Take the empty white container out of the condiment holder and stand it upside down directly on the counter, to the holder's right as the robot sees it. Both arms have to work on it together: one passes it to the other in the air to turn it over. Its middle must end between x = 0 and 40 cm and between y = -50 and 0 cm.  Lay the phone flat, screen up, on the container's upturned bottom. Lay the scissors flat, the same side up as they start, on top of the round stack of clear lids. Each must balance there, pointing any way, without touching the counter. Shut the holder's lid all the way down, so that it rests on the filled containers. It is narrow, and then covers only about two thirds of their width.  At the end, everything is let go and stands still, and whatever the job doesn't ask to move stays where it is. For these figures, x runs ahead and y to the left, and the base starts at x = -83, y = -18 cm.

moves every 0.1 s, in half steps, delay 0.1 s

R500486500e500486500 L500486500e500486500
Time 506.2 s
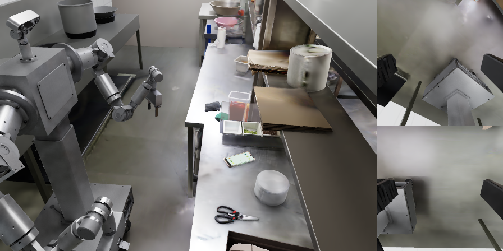C534 R432751393501600498491498400097e377733390 L438750658493600500556504417096e400731624 E500537

R500472500e500472500 L500472500e500472500
R500464500e500464500 L500464500e500464500
R500464500e500464500 L500464500e500464500
R500464500e500466500 L500466500e500464500
R500466500e500466500 L500466500e500466500
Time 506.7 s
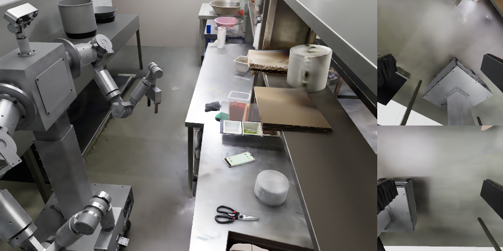C534 R431744393501600498491498400097e377726390 L438743658493600500556504417096e400724624 E500537

R500466500e500466500 L500464500e500464500
R500464500e500464500 L500464500e500464500
R500464500e500464500 L500464500e500464500
R500464500e500464500 L500464500e500464500
R500464500e500464500 L500464498e500464500
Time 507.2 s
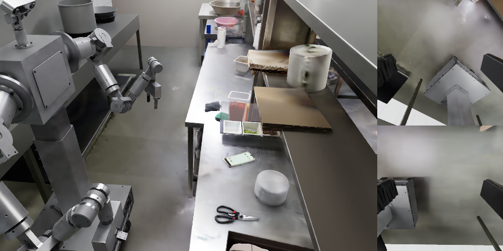C534 R431736393501600498491498400097e377718390 L438736658493600500556504417096e400717624 E500537

R500464500e500466500 L500464498e500466500
R500466500e500466500 L500466500e500464500
R502468500e492462503 L502468500e492462501
R500464500e494458503 L500464500e492458501
R500464500e498462500 L500464500e498462500
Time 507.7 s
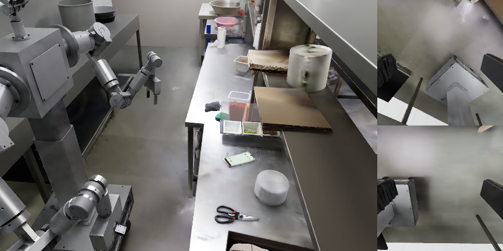C534 R432726393501600498491498400097e378709390 L438726658493600500555504417096e400707624 E500537

R500464500e500464500 L500464500e500464500
R500466500e492460503 L502466500e492460501
R498464500e492458503 L500462500e492458501
R500478500e498476500 L500478500e496476500
R500492500e500492500 L500492500e498492500
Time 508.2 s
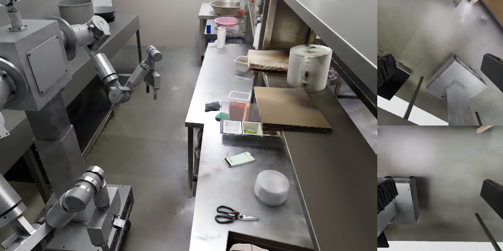C534 R431718393501600498491498400097e377701390 L438718658493600500555504417096e400699624 E500537

Re500500500 Le500500500
Re500500500 Le500500500
Re500500500 Le500500500
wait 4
R506502518500502498500 L508498483500506498500
R511504535499502494500 L515496466500512496500
R521508570499506490494 L530490431501526490493
R527512598499510486494 L545486403501538486493
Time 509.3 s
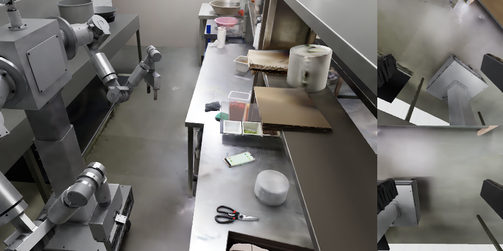C534 R434719399504600497489498401095e377701395 L441717652496600501549503413094e398697620 E500537

R531514614498508484493 L550484389501544486491e472476438
R532514620496508482494 L551482385500544484493e473478446
R532514622498508482492e487508576 L549482385500544484492
R532514622498510484494e487504574 L549484385501544486493
R531514618496510484493 L547484387501542486492
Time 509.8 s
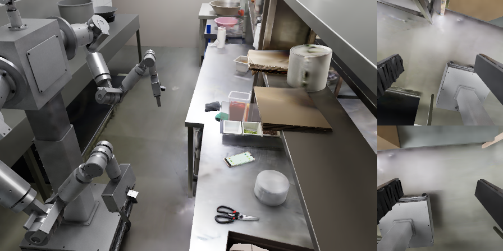C534 R442722426519598494480498402084e375705414 L454713626510599501515499401080e392693608 E500537

R532514620498508482494 L546484393501540486493e505498506
R531514616498508484493 L533488424501530490495e514508525
R527514610499508486494 L520494462501516494500
R520508580499506488500 L510498479500508498500
R511504551499502494500 L501498494e512508525
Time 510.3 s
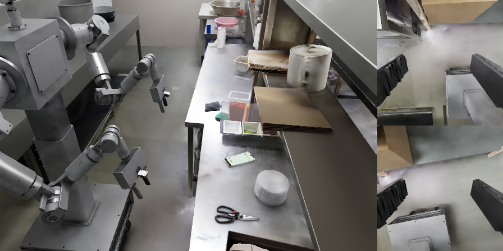C534 R452726459534593489470500405074e371704435 L464710602520598496484500401071e393692607 E500537

R504502524 Le513510527
R501500506 L502500504
hold
hold
hold
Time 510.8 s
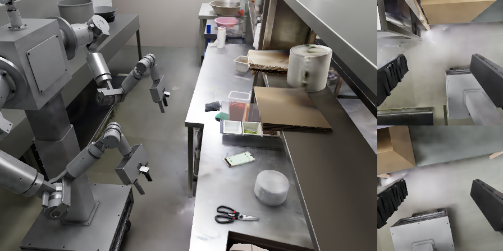C534 R453727463536593489469500405073e370704439 L464710601520598496483500401071e394693609 E500537

B505499501
B510499501
B515498501
B518497501
B520496501
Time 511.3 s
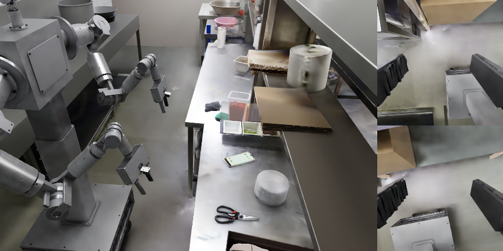C534 R454727463536593489469500405073e372704439 L466710601520598496483500401071e396693609 E500537

B521496501
B521495502
B521495502
B521495502
B521495502
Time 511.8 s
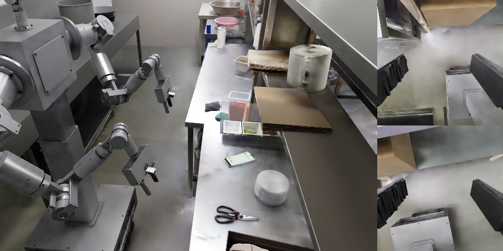C534 R460727462536593489469500405073e377704437 L471710600520598496483500401071e401693608 E500537

B521496501
B521496502
B521496502
B521495502
B521495502
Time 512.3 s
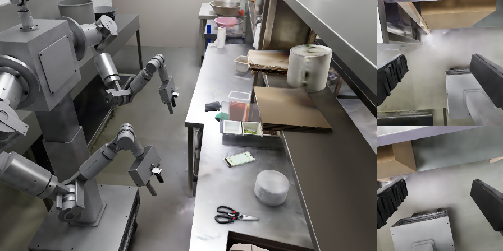C534 R466727461536593489470500405073e384704436 L477710599520598496484500401071e407693607 E500537

B520495501
B520495501
B520495502
B521495502
B521495502
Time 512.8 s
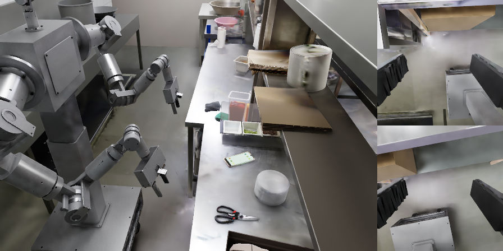C534 R472727460536593489470500405073e389704435 L482710598520598496484500401071e412693606 E500537

B521496502
B521496502
B521496501
B521495502
B521495502
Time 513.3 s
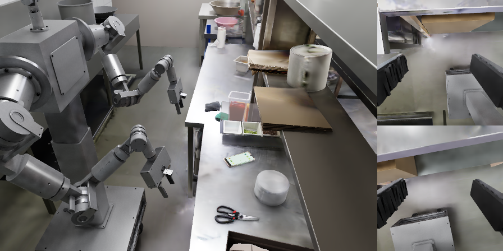C534 R478727459536593489470500405073e396704433 L488710597520598496484500401071e418693605 E500537

B521495502
B521495502
B521495501
B521495501
B521495502
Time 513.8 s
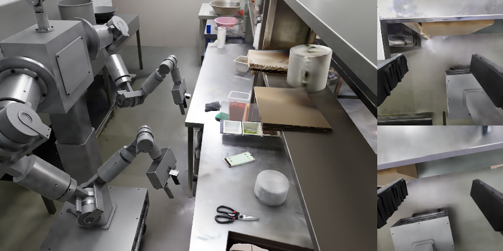C534 R484727458536593489470500404073e402704432 L494710596520598496484500401071e424693603 E500537

B521495502
B521496502
B521496502
B520496501
B520495502
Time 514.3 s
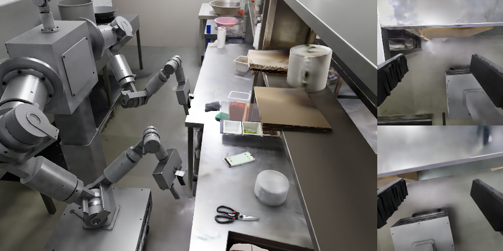C534 R490727457536593489471500404073e408704431 L500710595520598497485500401071e430693602 E500537

B520495502
B521495502
B521495501
B521495501
B521495501
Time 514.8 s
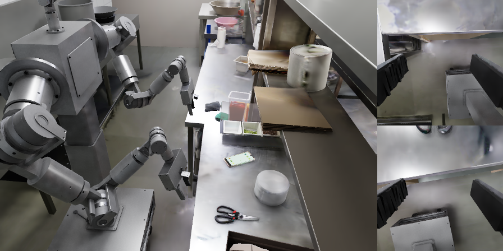C534 R496727456536593489471500404073e414704430 L505710594520598497485500401071e435693601 E500537

B521495502
B521495502
B521496502
B521496502
B521496502
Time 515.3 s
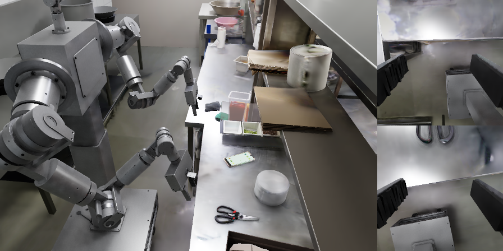C534 R503727455536593489471500404073e421704428 L511710593520598497485500401071e441693600 E500537

B521495502
B521495502
B521495501
B521495501
B520495501
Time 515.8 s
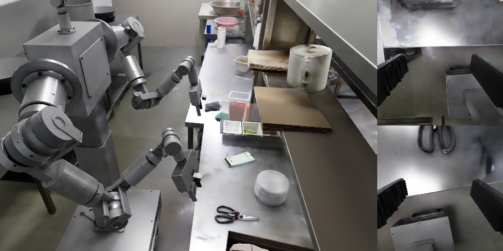C534 R508727454536593489471500404073e426704427 L516710592520598497486500401071e446693599 E500537

B520495502
B520495502
B521495502
B521495502
B521495502
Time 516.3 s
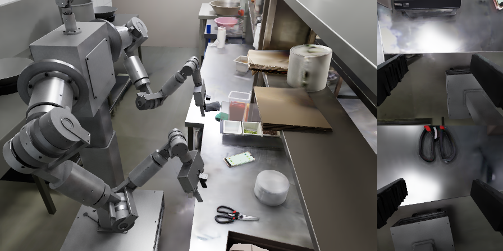C534 R514727453536593490472500404073e432704426 L522710591520598497486500401071e452693597 E500537

B521496502
B521496502
B521496501
B521495501
B521495502
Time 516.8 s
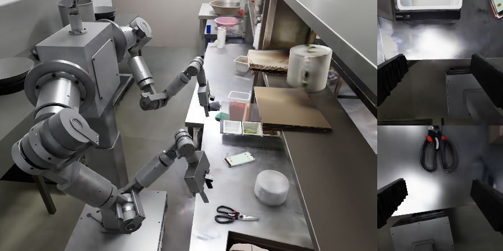C534 R521727452536593490472500404073e439704425 L528710590520598497486500401071e458693596 E500537

B521495502
B521495502
B521495502
B521495502
B521495501
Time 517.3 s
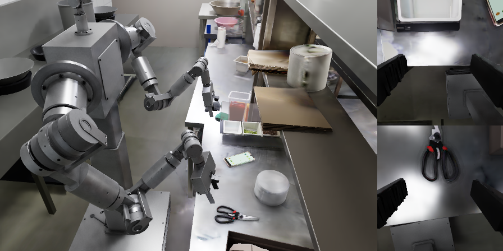C534 R527727451536593490472500404073e445704423 L534710589520598497486500401071e464693595 E500537

B521495501
B520495501
B520496502
B520496502
B521496502
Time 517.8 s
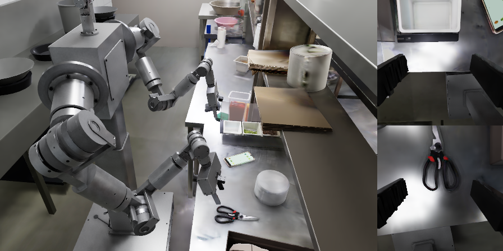C534 R533727450536593490473500404073e451704422 L540710588520598497487500401071e469693594 E500537

B521495502
B521495502
B521495502
B521495502
B521495501
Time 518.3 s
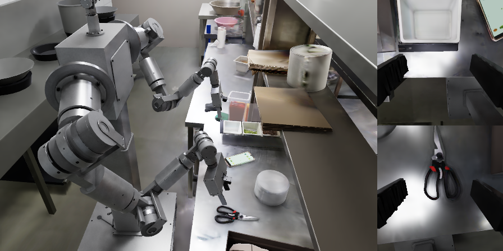C534 R539727449536593490473500404073e458704421 L545710587520598497487500401071e475693593 E500537

B521495501
B521495501
B521495502
B521495502
B520495502
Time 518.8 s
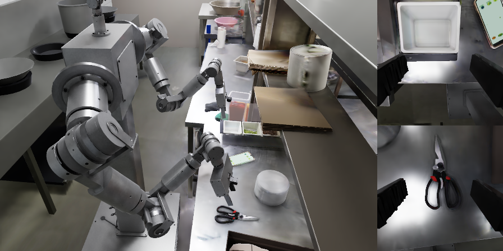C534 R545727448536593490473500404073e464704420 L551710586520598497487500401071e481693592 E500537

B520496502
B515496501
B511497501
B506498501
hold
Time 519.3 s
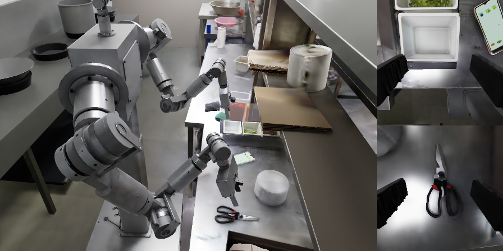C534 R550727447536593490473500404073e469704419 L556710586520598497487500401071e485693591 E500537

hold
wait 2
R504516498500498498494
R508534498500496496494
R514568493498490494488
R520596491498484492490
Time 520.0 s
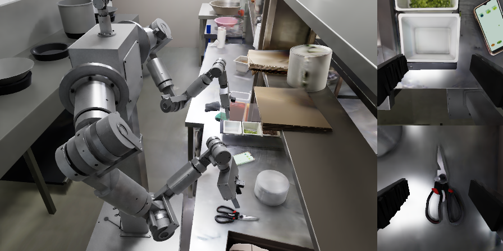C534 R552733447539592491476501403065e467705416 L556710586520598497488500401071e486693591 E500537

R509576489498488494493
R506550492498494496495
R502524496
R498506498
hold
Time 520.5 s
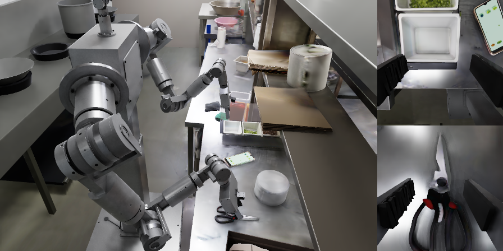C534 R555747446544590493484500401056e460709409 L556710586520598497488500401071e486693591 E500537

hold
R500514500
R500528500498498500500
R498530500
R498528500
R500518498
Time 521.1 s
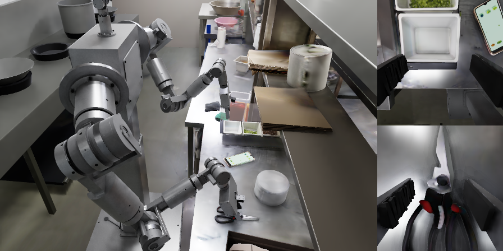C534 R555753446544590493485500401056e459709408 L556710586520598497488500401071e486693591 E500537

R500510498
R500504500500500500460
R500500500500500500460
R500498500500500500467
R500498500500500500467
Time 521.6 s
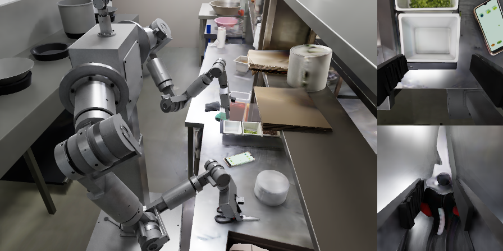C534 R555755446544590493485499401034e458709408 L556710586520598497488500401071e486693591 E500537

R500500500500500500467
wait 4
R498480500
R498462500
R502428502
R504396502
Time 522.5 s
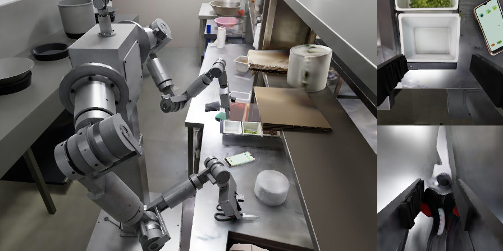C534 R554749446543590492484499401034e460709409 L556710586520598497488500401071e486693591 E500537

R521400515502492500490
R535416526502486500490
R560446545500478498490
R579474562500470498490
R588490570500466500490
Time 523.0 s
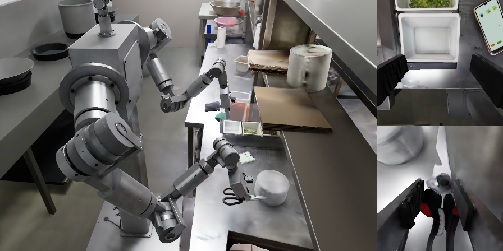C534 R564729453544590499498500400034e475702415 L556710586520598497488500401071e486693591 E500537

R596498575500462500490
R598500577500462500490
R596498575500462500490
R592496571500464500490
R592498571502466500490
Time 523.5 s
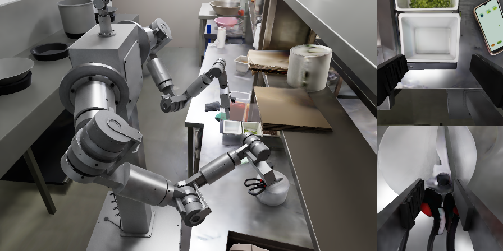C534 R590729474541590515534500406033e495689421 L556710586520598497488500401071e486693591 E500537

R563496549500476500490
R537496528500486500490
R517498515500492500490
R504496504
hold
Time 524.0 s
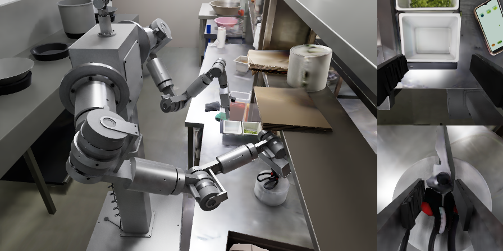C534 R603729484538590522549500413033e507677426 L556710586520598497488500401071e486693591 E500537

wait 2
R498508498
R498514496
R500516496
R500516496
R498512498
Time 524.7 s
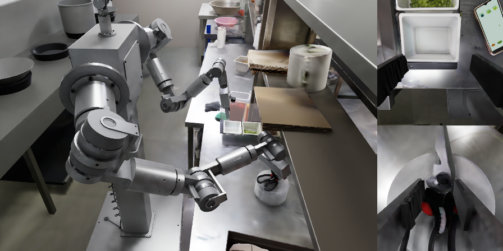C534 R603732484538590522550500413033e506678425 L556710586520598497488500401071e486693591 E500537

R500508500
R500502500
hold
hold
hold
R500500500500502500520
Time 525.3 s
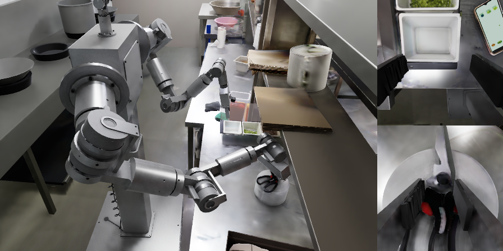C534 R603733483538590522550500413033e506678425 L556710586520598497488500401071e486693591 E500537

R500500500500502500520
R500500500500500500512
hold
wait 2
R494474496507500488500
R486448493515500475500
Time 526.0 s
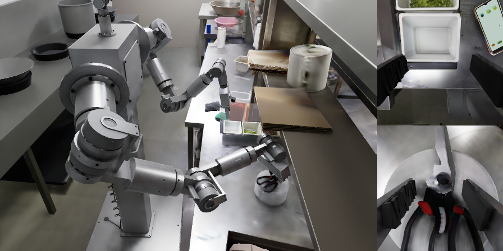C534 R602732484540589523550500413053e504680424 L556710586520598497488500401071e486693591 E500537

R458448500523488475505
R436446511531476473505 Le511510529
R427458514531470477509 Le514512537
R421464518531464480508 L500498506
R421464520531464480510
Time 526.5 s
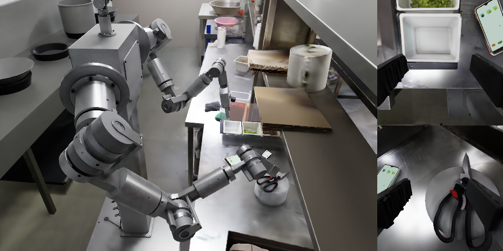C534 R588716487551567554567508426064e485699410 L556709586520598497488500401071e487694595 E500537

R421464520531464478508
R419462522533464478509 Le514508533
R421464520531464480507 Le514510535
R419460520531462480509 L508516492502500502491
R419460520531462480508 L513534479502500504491
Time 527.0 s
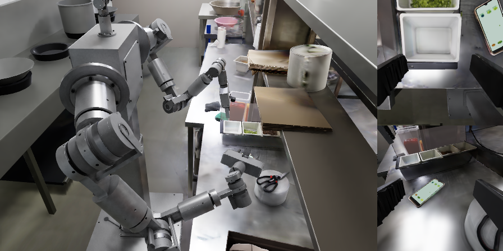C534 R566705494536535587591510459082e470707398 L556710586520598497488500401068e489695598 E500537

R423462522531466480509 L522564461500502510476
R427460522531466480507 L531588444501502514478
R449472514521476487505 L522568457503500512484e521498521
R470482509514486493500 L513544473502500510489e525498527
R484492505506494498500 L508522492
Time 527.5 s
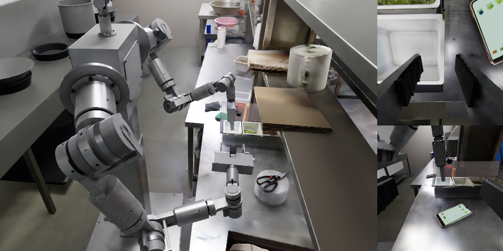C534 R548695499512507599599501488096e465709398 L563727575512599499486500401035e490694598 E500537

L500504500
hold
hold
hold
hold
hold
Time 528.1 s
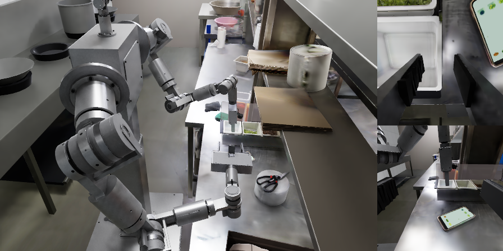C534 R546695499511506599599500489096e464709398 L563728574511599499486501401033e492694599 E500537

hold
hold
hold
hold
L498514500498500500494
L498530498498500500494
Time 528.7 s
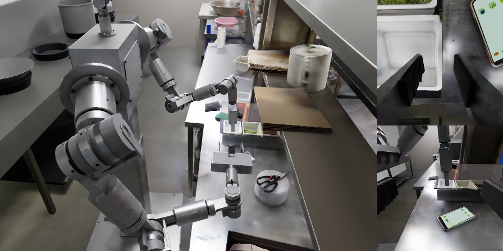C534 R546695499511506599599501489096e464709398 L563729574510599499486500401031e492694600 E500537

L498530500
L498522500
L500514500e503506522
L500508500e507504524
L500504504500500500472
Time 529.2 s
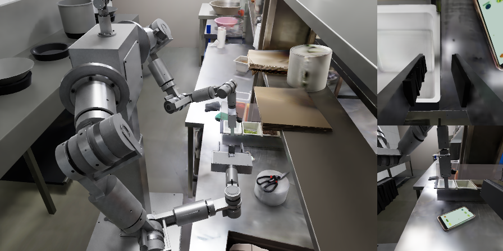C534 R546695499511506599599501489096e464709398 L563735574510599498486500401028e490696603 E500537

L500500502500500500472
L500500500500500500494
L500500500500500500494
L500498500500500500494
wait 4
L502486500
L502474498
L502440496
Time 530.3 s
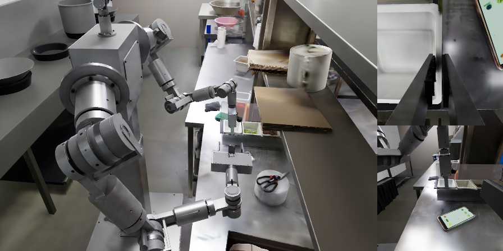C534 R546695499511506599599501489096e464709398 L563733574510599498487500401007e492696604 E500537

L500412496
L493402486488500501494
L489402477476500501494e529476485
L482412467462498502494e517484487
L476422461450496502494
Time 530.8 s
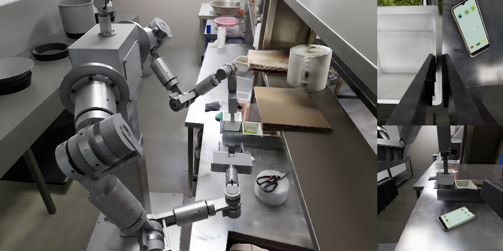C534 R546695499511506599599501489096e464709398 L560710570509599485487486402007e498690598 E500537

L478434455448498505494
L480442453448498505494
L484454453448498505494e484506493
L488464451448500507494e480514503
L490472452448500507494
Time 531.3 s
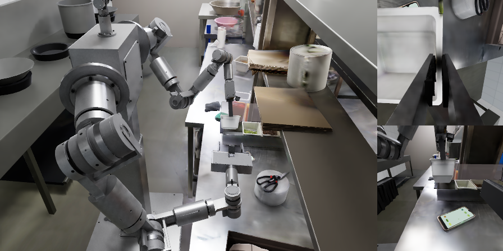C534 R546695499511506599599501489096e464709398 L555695559506583444490445417006e496689594 E500537

L492474450448498507495
L490474452450500506495
L490474452450500506495e460524508
L490474450448500507495e455530514
L488480457450500506495
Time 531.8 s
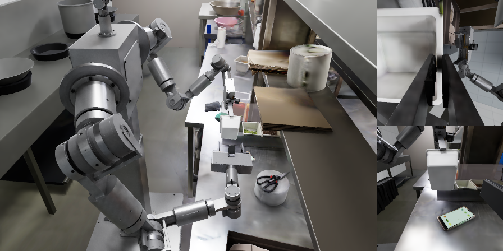C534 R546695499511506599599501489096e464709398 L553687545502545411494411455006e486694592 E500537

L490478456452500506495
L490476456454500506495e456516500
L492482468466500504495e467520518
L495494482480500503495
L498496490490500502494
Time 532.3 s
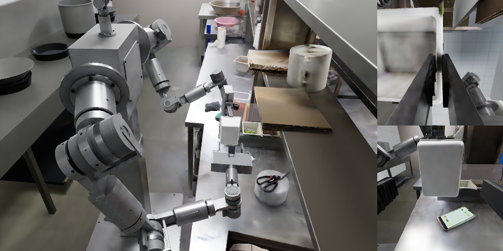C534 R546695499511506599599501489096e464709398 L551681533501504400499400496006e475698592 E500537

Le498504508
Le500504510
hold
hold
hold
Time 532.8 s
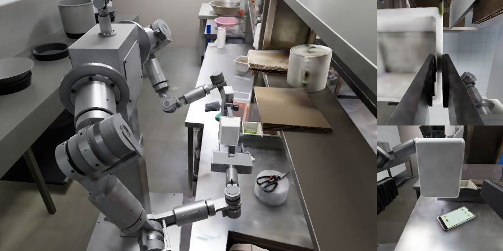C534 R546695499511506599599501489096e465709399 L551681532501500400500400500006e473699592 E500537

R503498524
R506498548500498498500
R507498568
R508498578502498500500
R503496560
R502498540
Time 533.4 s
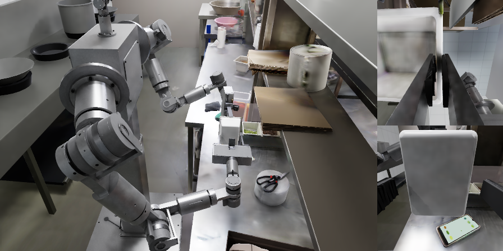C534 R548695514510505599600500490096e468707408 L551681532501500400500400500006e474699592 E500537

R502500532
R501500530
R501498520
R501498512
R500500506500500500474
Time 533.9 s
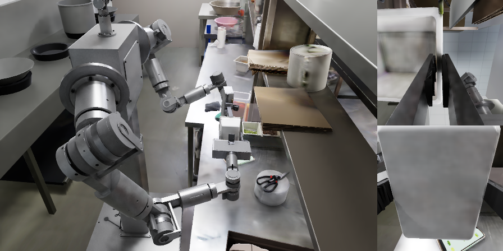C534 R549695521509505599600500491096e469705414 L551681532501500400500400500006e474699592 E500537

R500500502500500500474
R500498500500500498482
R500498500500500498482
R500500500500500500482
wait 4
L500500500500500500523
L500500500500500500523
L500500500500500498508
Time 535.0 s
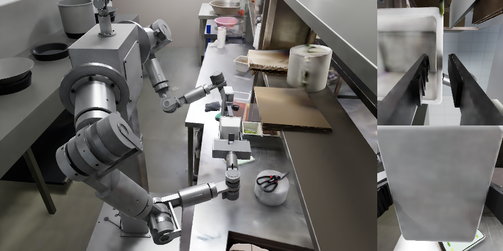C534 R549695522509505599600500491090e469705414 L551681532501500400500400500020e474699593 E500537

hold
hold
hold
L506504532506498500500
L509510562510498502500
L514532545530492503510
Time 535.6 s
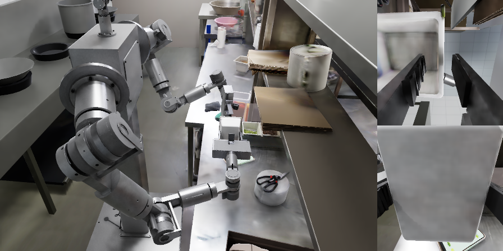C534 R549695522509505599600500491090e469705414 L551682537501503400500400497029e475700595 E500537

L521554519550486504510e506514544
R502502490492500500490 L519558511554486503512e510512544
R503506478482500501490 L515560511554486503509
R506518458468500502490 L517558511554486503512
R507526444456500502490 L517554511554486503509
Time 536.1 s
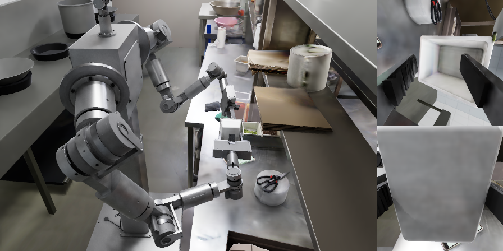C534 R549697518509515598600501491090e472705411 L556697543513548413507412453051e478702602 E500537

R508534450450500502490 L517554511554486503511e529492515
R506542460448500503490 L517554511554486503509e533490514
R503546472448500503490 L517556513554486503512
R501550480450500504490 L517554511552486503510
R501550482448500503490 L517554511554486503512
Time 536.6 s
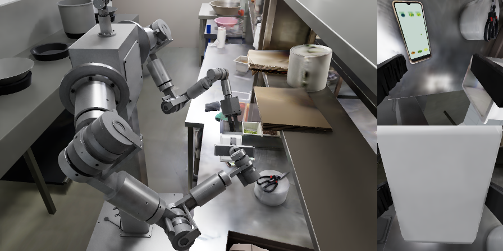C534 R550709507507560580600500491090e486699404 L561713547520585452520448417074e486698602 E500537

R501550482448500503490 L517554511554486503509e541470484
R499548484450500504490 L516552509552488503510e543468484
R499548484450500504490 L519548513550488502508
R501548484450500502490 L512534509536490502505
R499548484450500502490 L506518504522494501500
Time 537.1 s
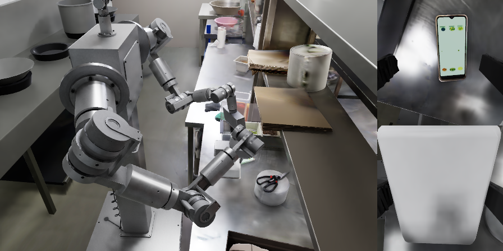C534 R549725501504591540600500490089e499689414 L565727550520598500532494405093e496690597 E500537

R500550492454500504490 L502508500510498500500
R500556498458498504490 Le517496513
R500550504470498502490 Le519498519
R500544506476500501490 L504498504
R498530502488500501490
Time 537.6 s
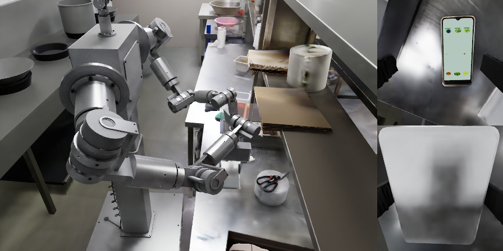C534 R549740499501600503599500490089e504678430 L566729550520598508533501406095e499688596 E500537

R498516502
R500512500e489504511
R500508500e489502513 Le513498515
R498504502 Le513498513
hold
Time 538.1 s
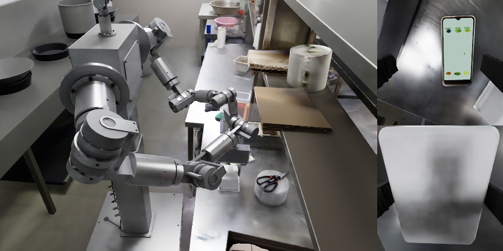C534 R549744500501600500600499490089e502677435 L566729550520598508534500406095e500687597 E500537

hold
hold
hold
hold
hold
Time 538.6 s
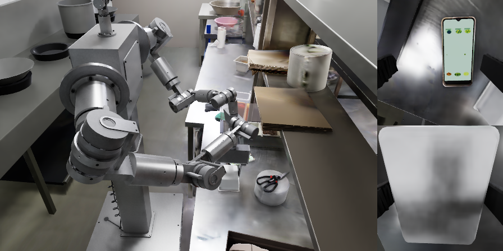C534 R549744500501600500600499490089e502677435 L566729550520598508534501406095e500687598 E500537

hold
R500498500498500500514
R500498500498500500508
hold
hold
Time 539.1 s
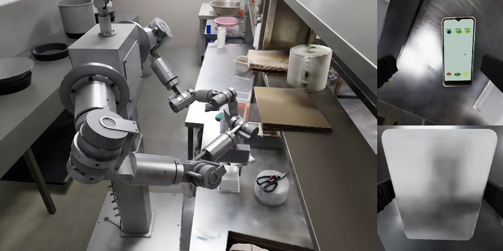C534 R549744500501600500600499490098e502677435 L566729550520598508534501406095e501687598 E500537

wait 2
R498466496510500500500
R498434492522500499500
R498444458536504496500
R495456428548508492500
R492472410550512492500 L504514492e508498508
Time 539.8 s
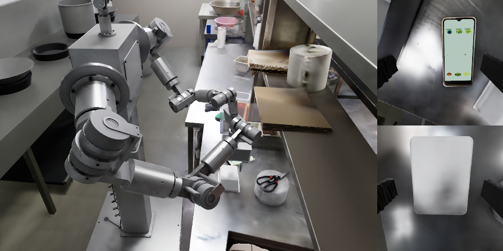C534 R548732495503598522599499489098e499686420 L566729551520598508534501406095e500687598 E500537

R494470406550512492500 L507530482500498498500e506496506
R493476404548510494500 L515558469502496496500
R495474404550510492500e395552387 L518580453502498494500
R494474408548512492500e385542401 L512562461
R488478414546510494500 L507540478502498498500
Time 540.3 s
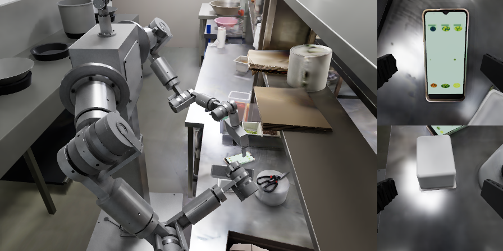C534 R547723474514577562598498480098e479704387 L569741543523597508535499406095e500686596 E500537

R491486436532506496500 L504518490
R494494456518506499500
R499496482508502498500 Le510496507
R500500496 Le510496507
hold
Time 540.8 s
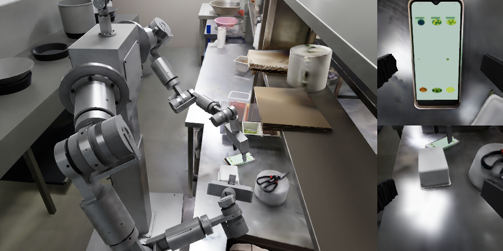C534 R545719459522558579597500474098e461708373 L570746540524597509536500407095e501685594 E500537

hold
hold
hold
hold
hold
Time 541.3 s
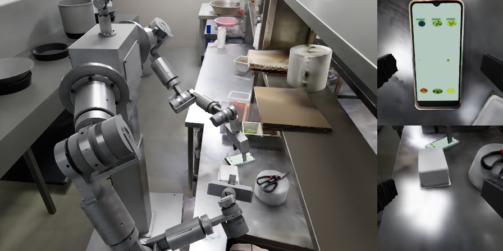C534 R546719459522558579597500474098e461708373 L570746540524597509536500407095e501685594 E500537

hold
L500510502
L500520502
L500528504
L500534504
L498526504
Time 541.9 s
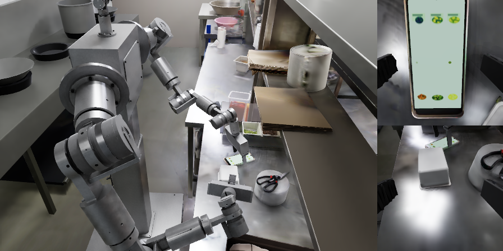C534 R546719459522558579597500474098e461708373 L570751540524597509536500407095e501685595 E500537

L498516502
L500512500e510496507
L500506500e512496509
L502502502500500500465
L500500500500500500465
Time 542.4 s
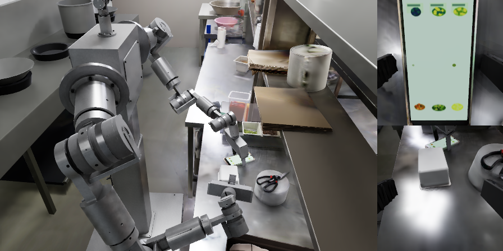C534 R546719459522558579597500474098e461708373 L570755540524597509536500407095e502686596 E500537

L500498500500500500487
L500500500500500500487
L500500500500500500487
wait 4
L498482500500502500490
L496466502502504498490
L490434501502510496490
L486406499502514496490
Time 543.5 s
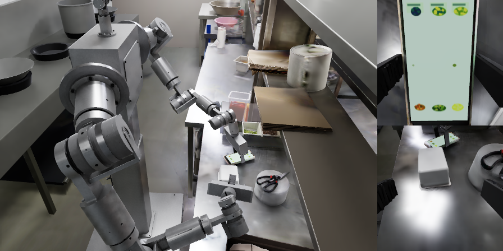C534 R546719459521558579597500474098e461708373 L569749541525596509534500406074e502686597 E500537

L483414477500520498490
L478428459500526498490
L470458429500534500490
L463484408500540502490
L461494400500542502490
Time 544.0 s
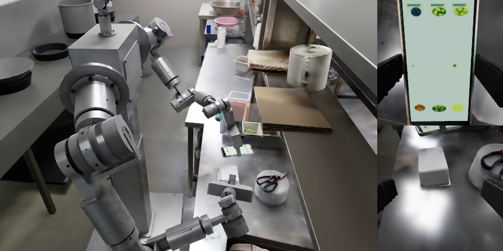C534 R546719459521558579597500474098e461708373 L562732529527596503509501400074e503682593 E500537

L460500392500544502490
L461500394500544502490
L463500398500542502490e500456452
L474500427500530500490e506464468
L486498459500518500490
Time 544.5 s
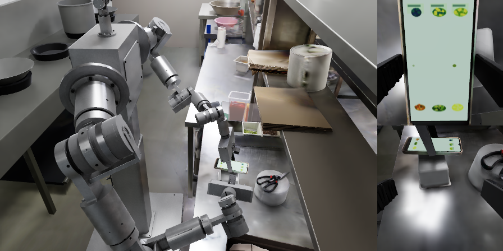C534 R546719459521558579597500474098e461708373 L552733502524597492470500405074e501674580 E500537

L493498482500508500490
L498498494
hold
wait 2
L500510500
L500520500
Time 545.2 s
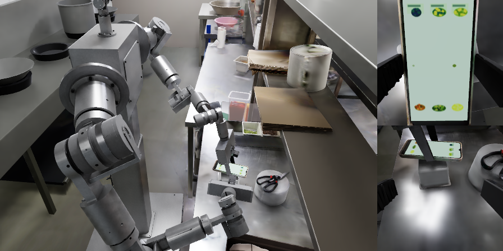C534 R546719459521558579597500474098e461708373 L551733498524597491465500406074e501671578 E500537

L500518500
L500512500
L500506500e514492505
Le514492505
L504498502
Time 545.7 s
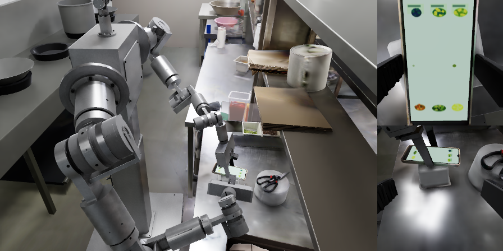C534 R546719459521558579597500474098e461708373 L550737498524597491465500406074e502672579 E500537

hold
hold
L500498500500500500519
L500498500500500500518
L500500500500500500506
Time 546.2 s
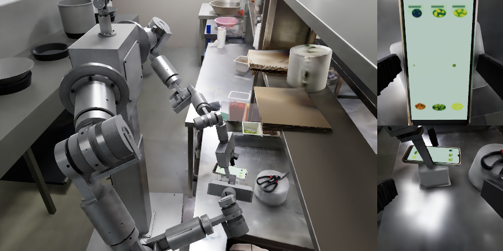C534 R546719459521558579597500474098e461708373 L551737498524597491465500406089e502671579 E500537

hold
hold
hold
L500466506
L501432512
L509442556502496498493
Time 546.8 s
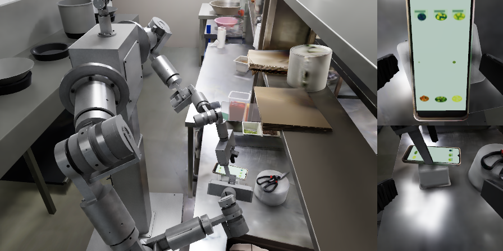C534 R546719459521558579597500474098e461708373 L551732499524597491465500406092e503672581 E500537

L515462599504494496493
L516472617504492496491
L516472617504492494492
L516472621504492494490
L518474621504492496492
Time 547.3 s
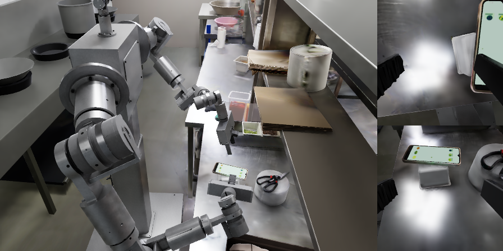C534 R546719459521558579597500474098e461708373 L554721527529596497470506405078e509680599 E500537

L518474621506492496490
L516472621506492496492
L516474619504492496490
L518474621504492496492e495524568
L518474621504492496491e491522563
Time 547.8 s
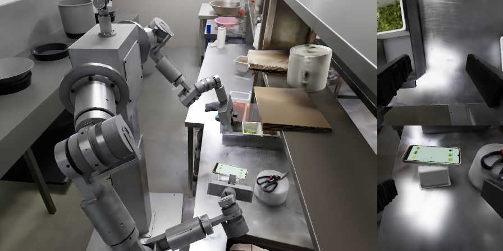C534 R546719459521558579597500474098e461708373 L559713560533594503478511403061e512686620 E500537

L514474621504492496492
L516472621506492494490
L516472621506492494492
L518476623508494496492e493508562
L520480623512494497494e489506557
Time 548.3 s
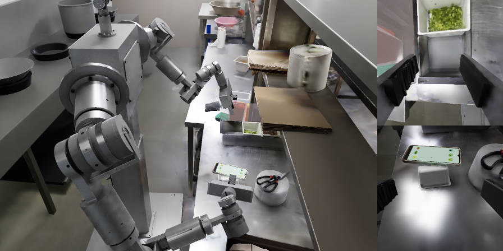C534 R546719459521558579597500474098e461708373 L563706590537593510485516402047e512689637 E500537

L520490615518496499500
L524496615524498499500
L518498585520498499500
L513500551512500499500e493502518
L505500526506500500500e490506503
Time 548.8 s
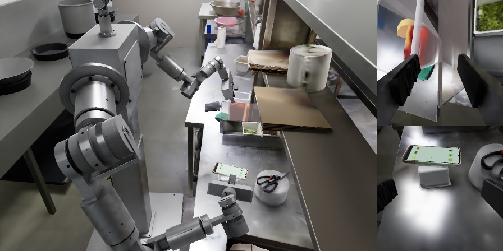C534 R546719459521558579597500474098e461708373 L568704621538589527489533406042e511688653 E500537

L498502504
hold
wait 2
L500506500
L500512500
L500524502
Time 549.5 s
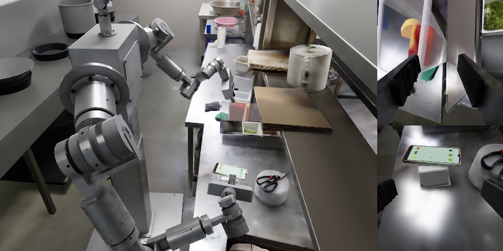C534 R546719459521558579597500474098e461708373 L569705622538588528489534407042e510690653 E500537

L500536502
L498530492502500500493e479518487
L495522480506500500493e485516471
L492506456510500499487
L493492438514500497488
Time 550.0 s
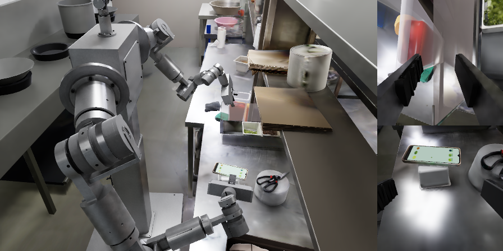C534 R546719459521558579597500474097e461708373 L568712619538587531489538408033e506692650 E500537

L493496430516500497491
L493504432518500499494
L493516436518502499500
L493526440518500497500e489502434
L493538446518500497504e483506439
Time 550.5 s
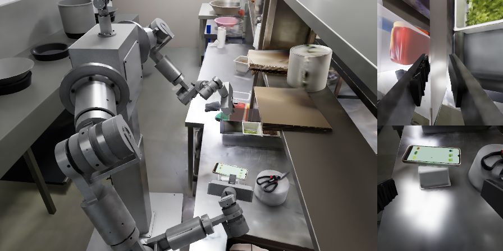C534 R546719460521558579597500474097e461708373 L566714602540580545491552415021e509691633 E500537

L494546450518502499505
L494552464518500499509
L497556474516500497507
L497548486512500499505
L498534494510500500500
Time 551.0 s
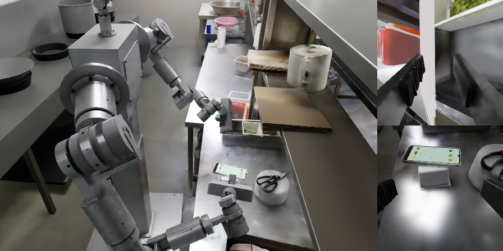C534 R546719460521558579597500474097e461708373 L565726592541572556491565424032e505692621 E500537

L498526498508500500500
L498522500506500500500
L500516500
L500510500504500500500
hold
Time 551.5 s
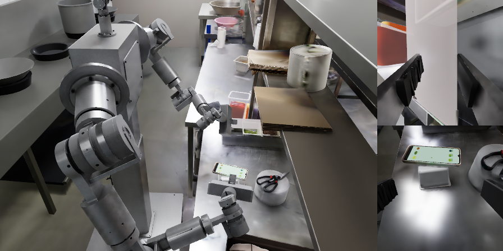C534 R546719460521558579597500474097e461708373 L565734592541567561492570429035e503693618 E500537

hold
hold
hold
L494490490
L489484483
L479466473492498502508
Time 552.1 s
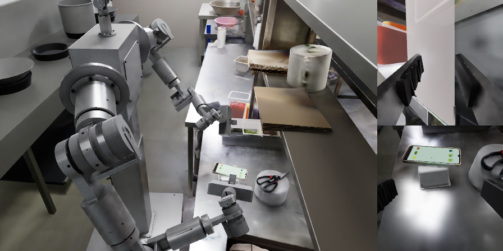C534 R546719460521558579597500474097e461708373 L564733591541567562492570430035e503693617 E500537

L468448467486496505508
L465432476473492513514
L461420488461486520512
L474438493471490513508
L484460495480494509505
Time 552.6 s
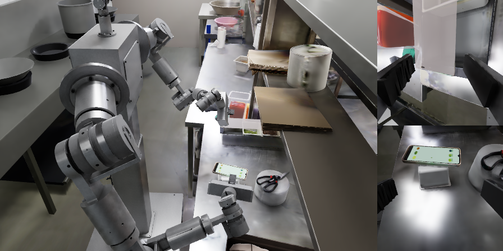C534 R546719460521558579597500474097e461708373 L555717585529583548492552415057e504691613 E500537

L494482498490496506500
L500496500
Le492504494
Le492504494
hold
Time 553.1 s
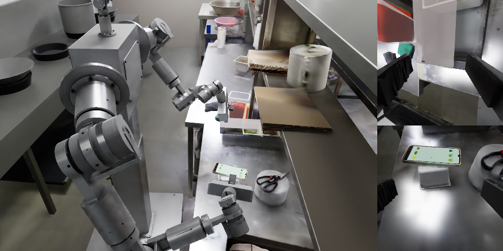C534 R546719460521558579597500474097e461708373 L554713585525586544492547412060e504690611 E500537

hold
hold
hold
hold
hold
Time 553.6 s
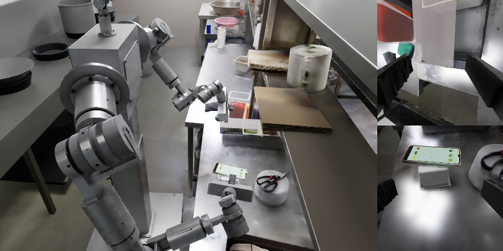C534 R546719460521558579597500474097e461708373 L554713585525587544492547412060e504690611 E500537

hold
hold
hold
hold
hold
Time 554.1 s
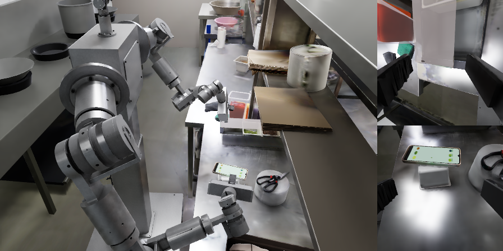C534 R546719460521558579597500474097e461708373 L554713585525587544492547412060e504690611 E500537

hold
hold
hold
hold
hold
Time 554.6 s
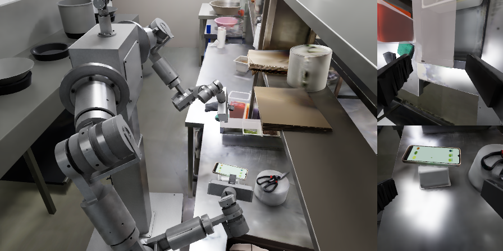C534 R546719460521558579597500474097e461708373 L554713585525587544492547412060e504690611 E500537

done
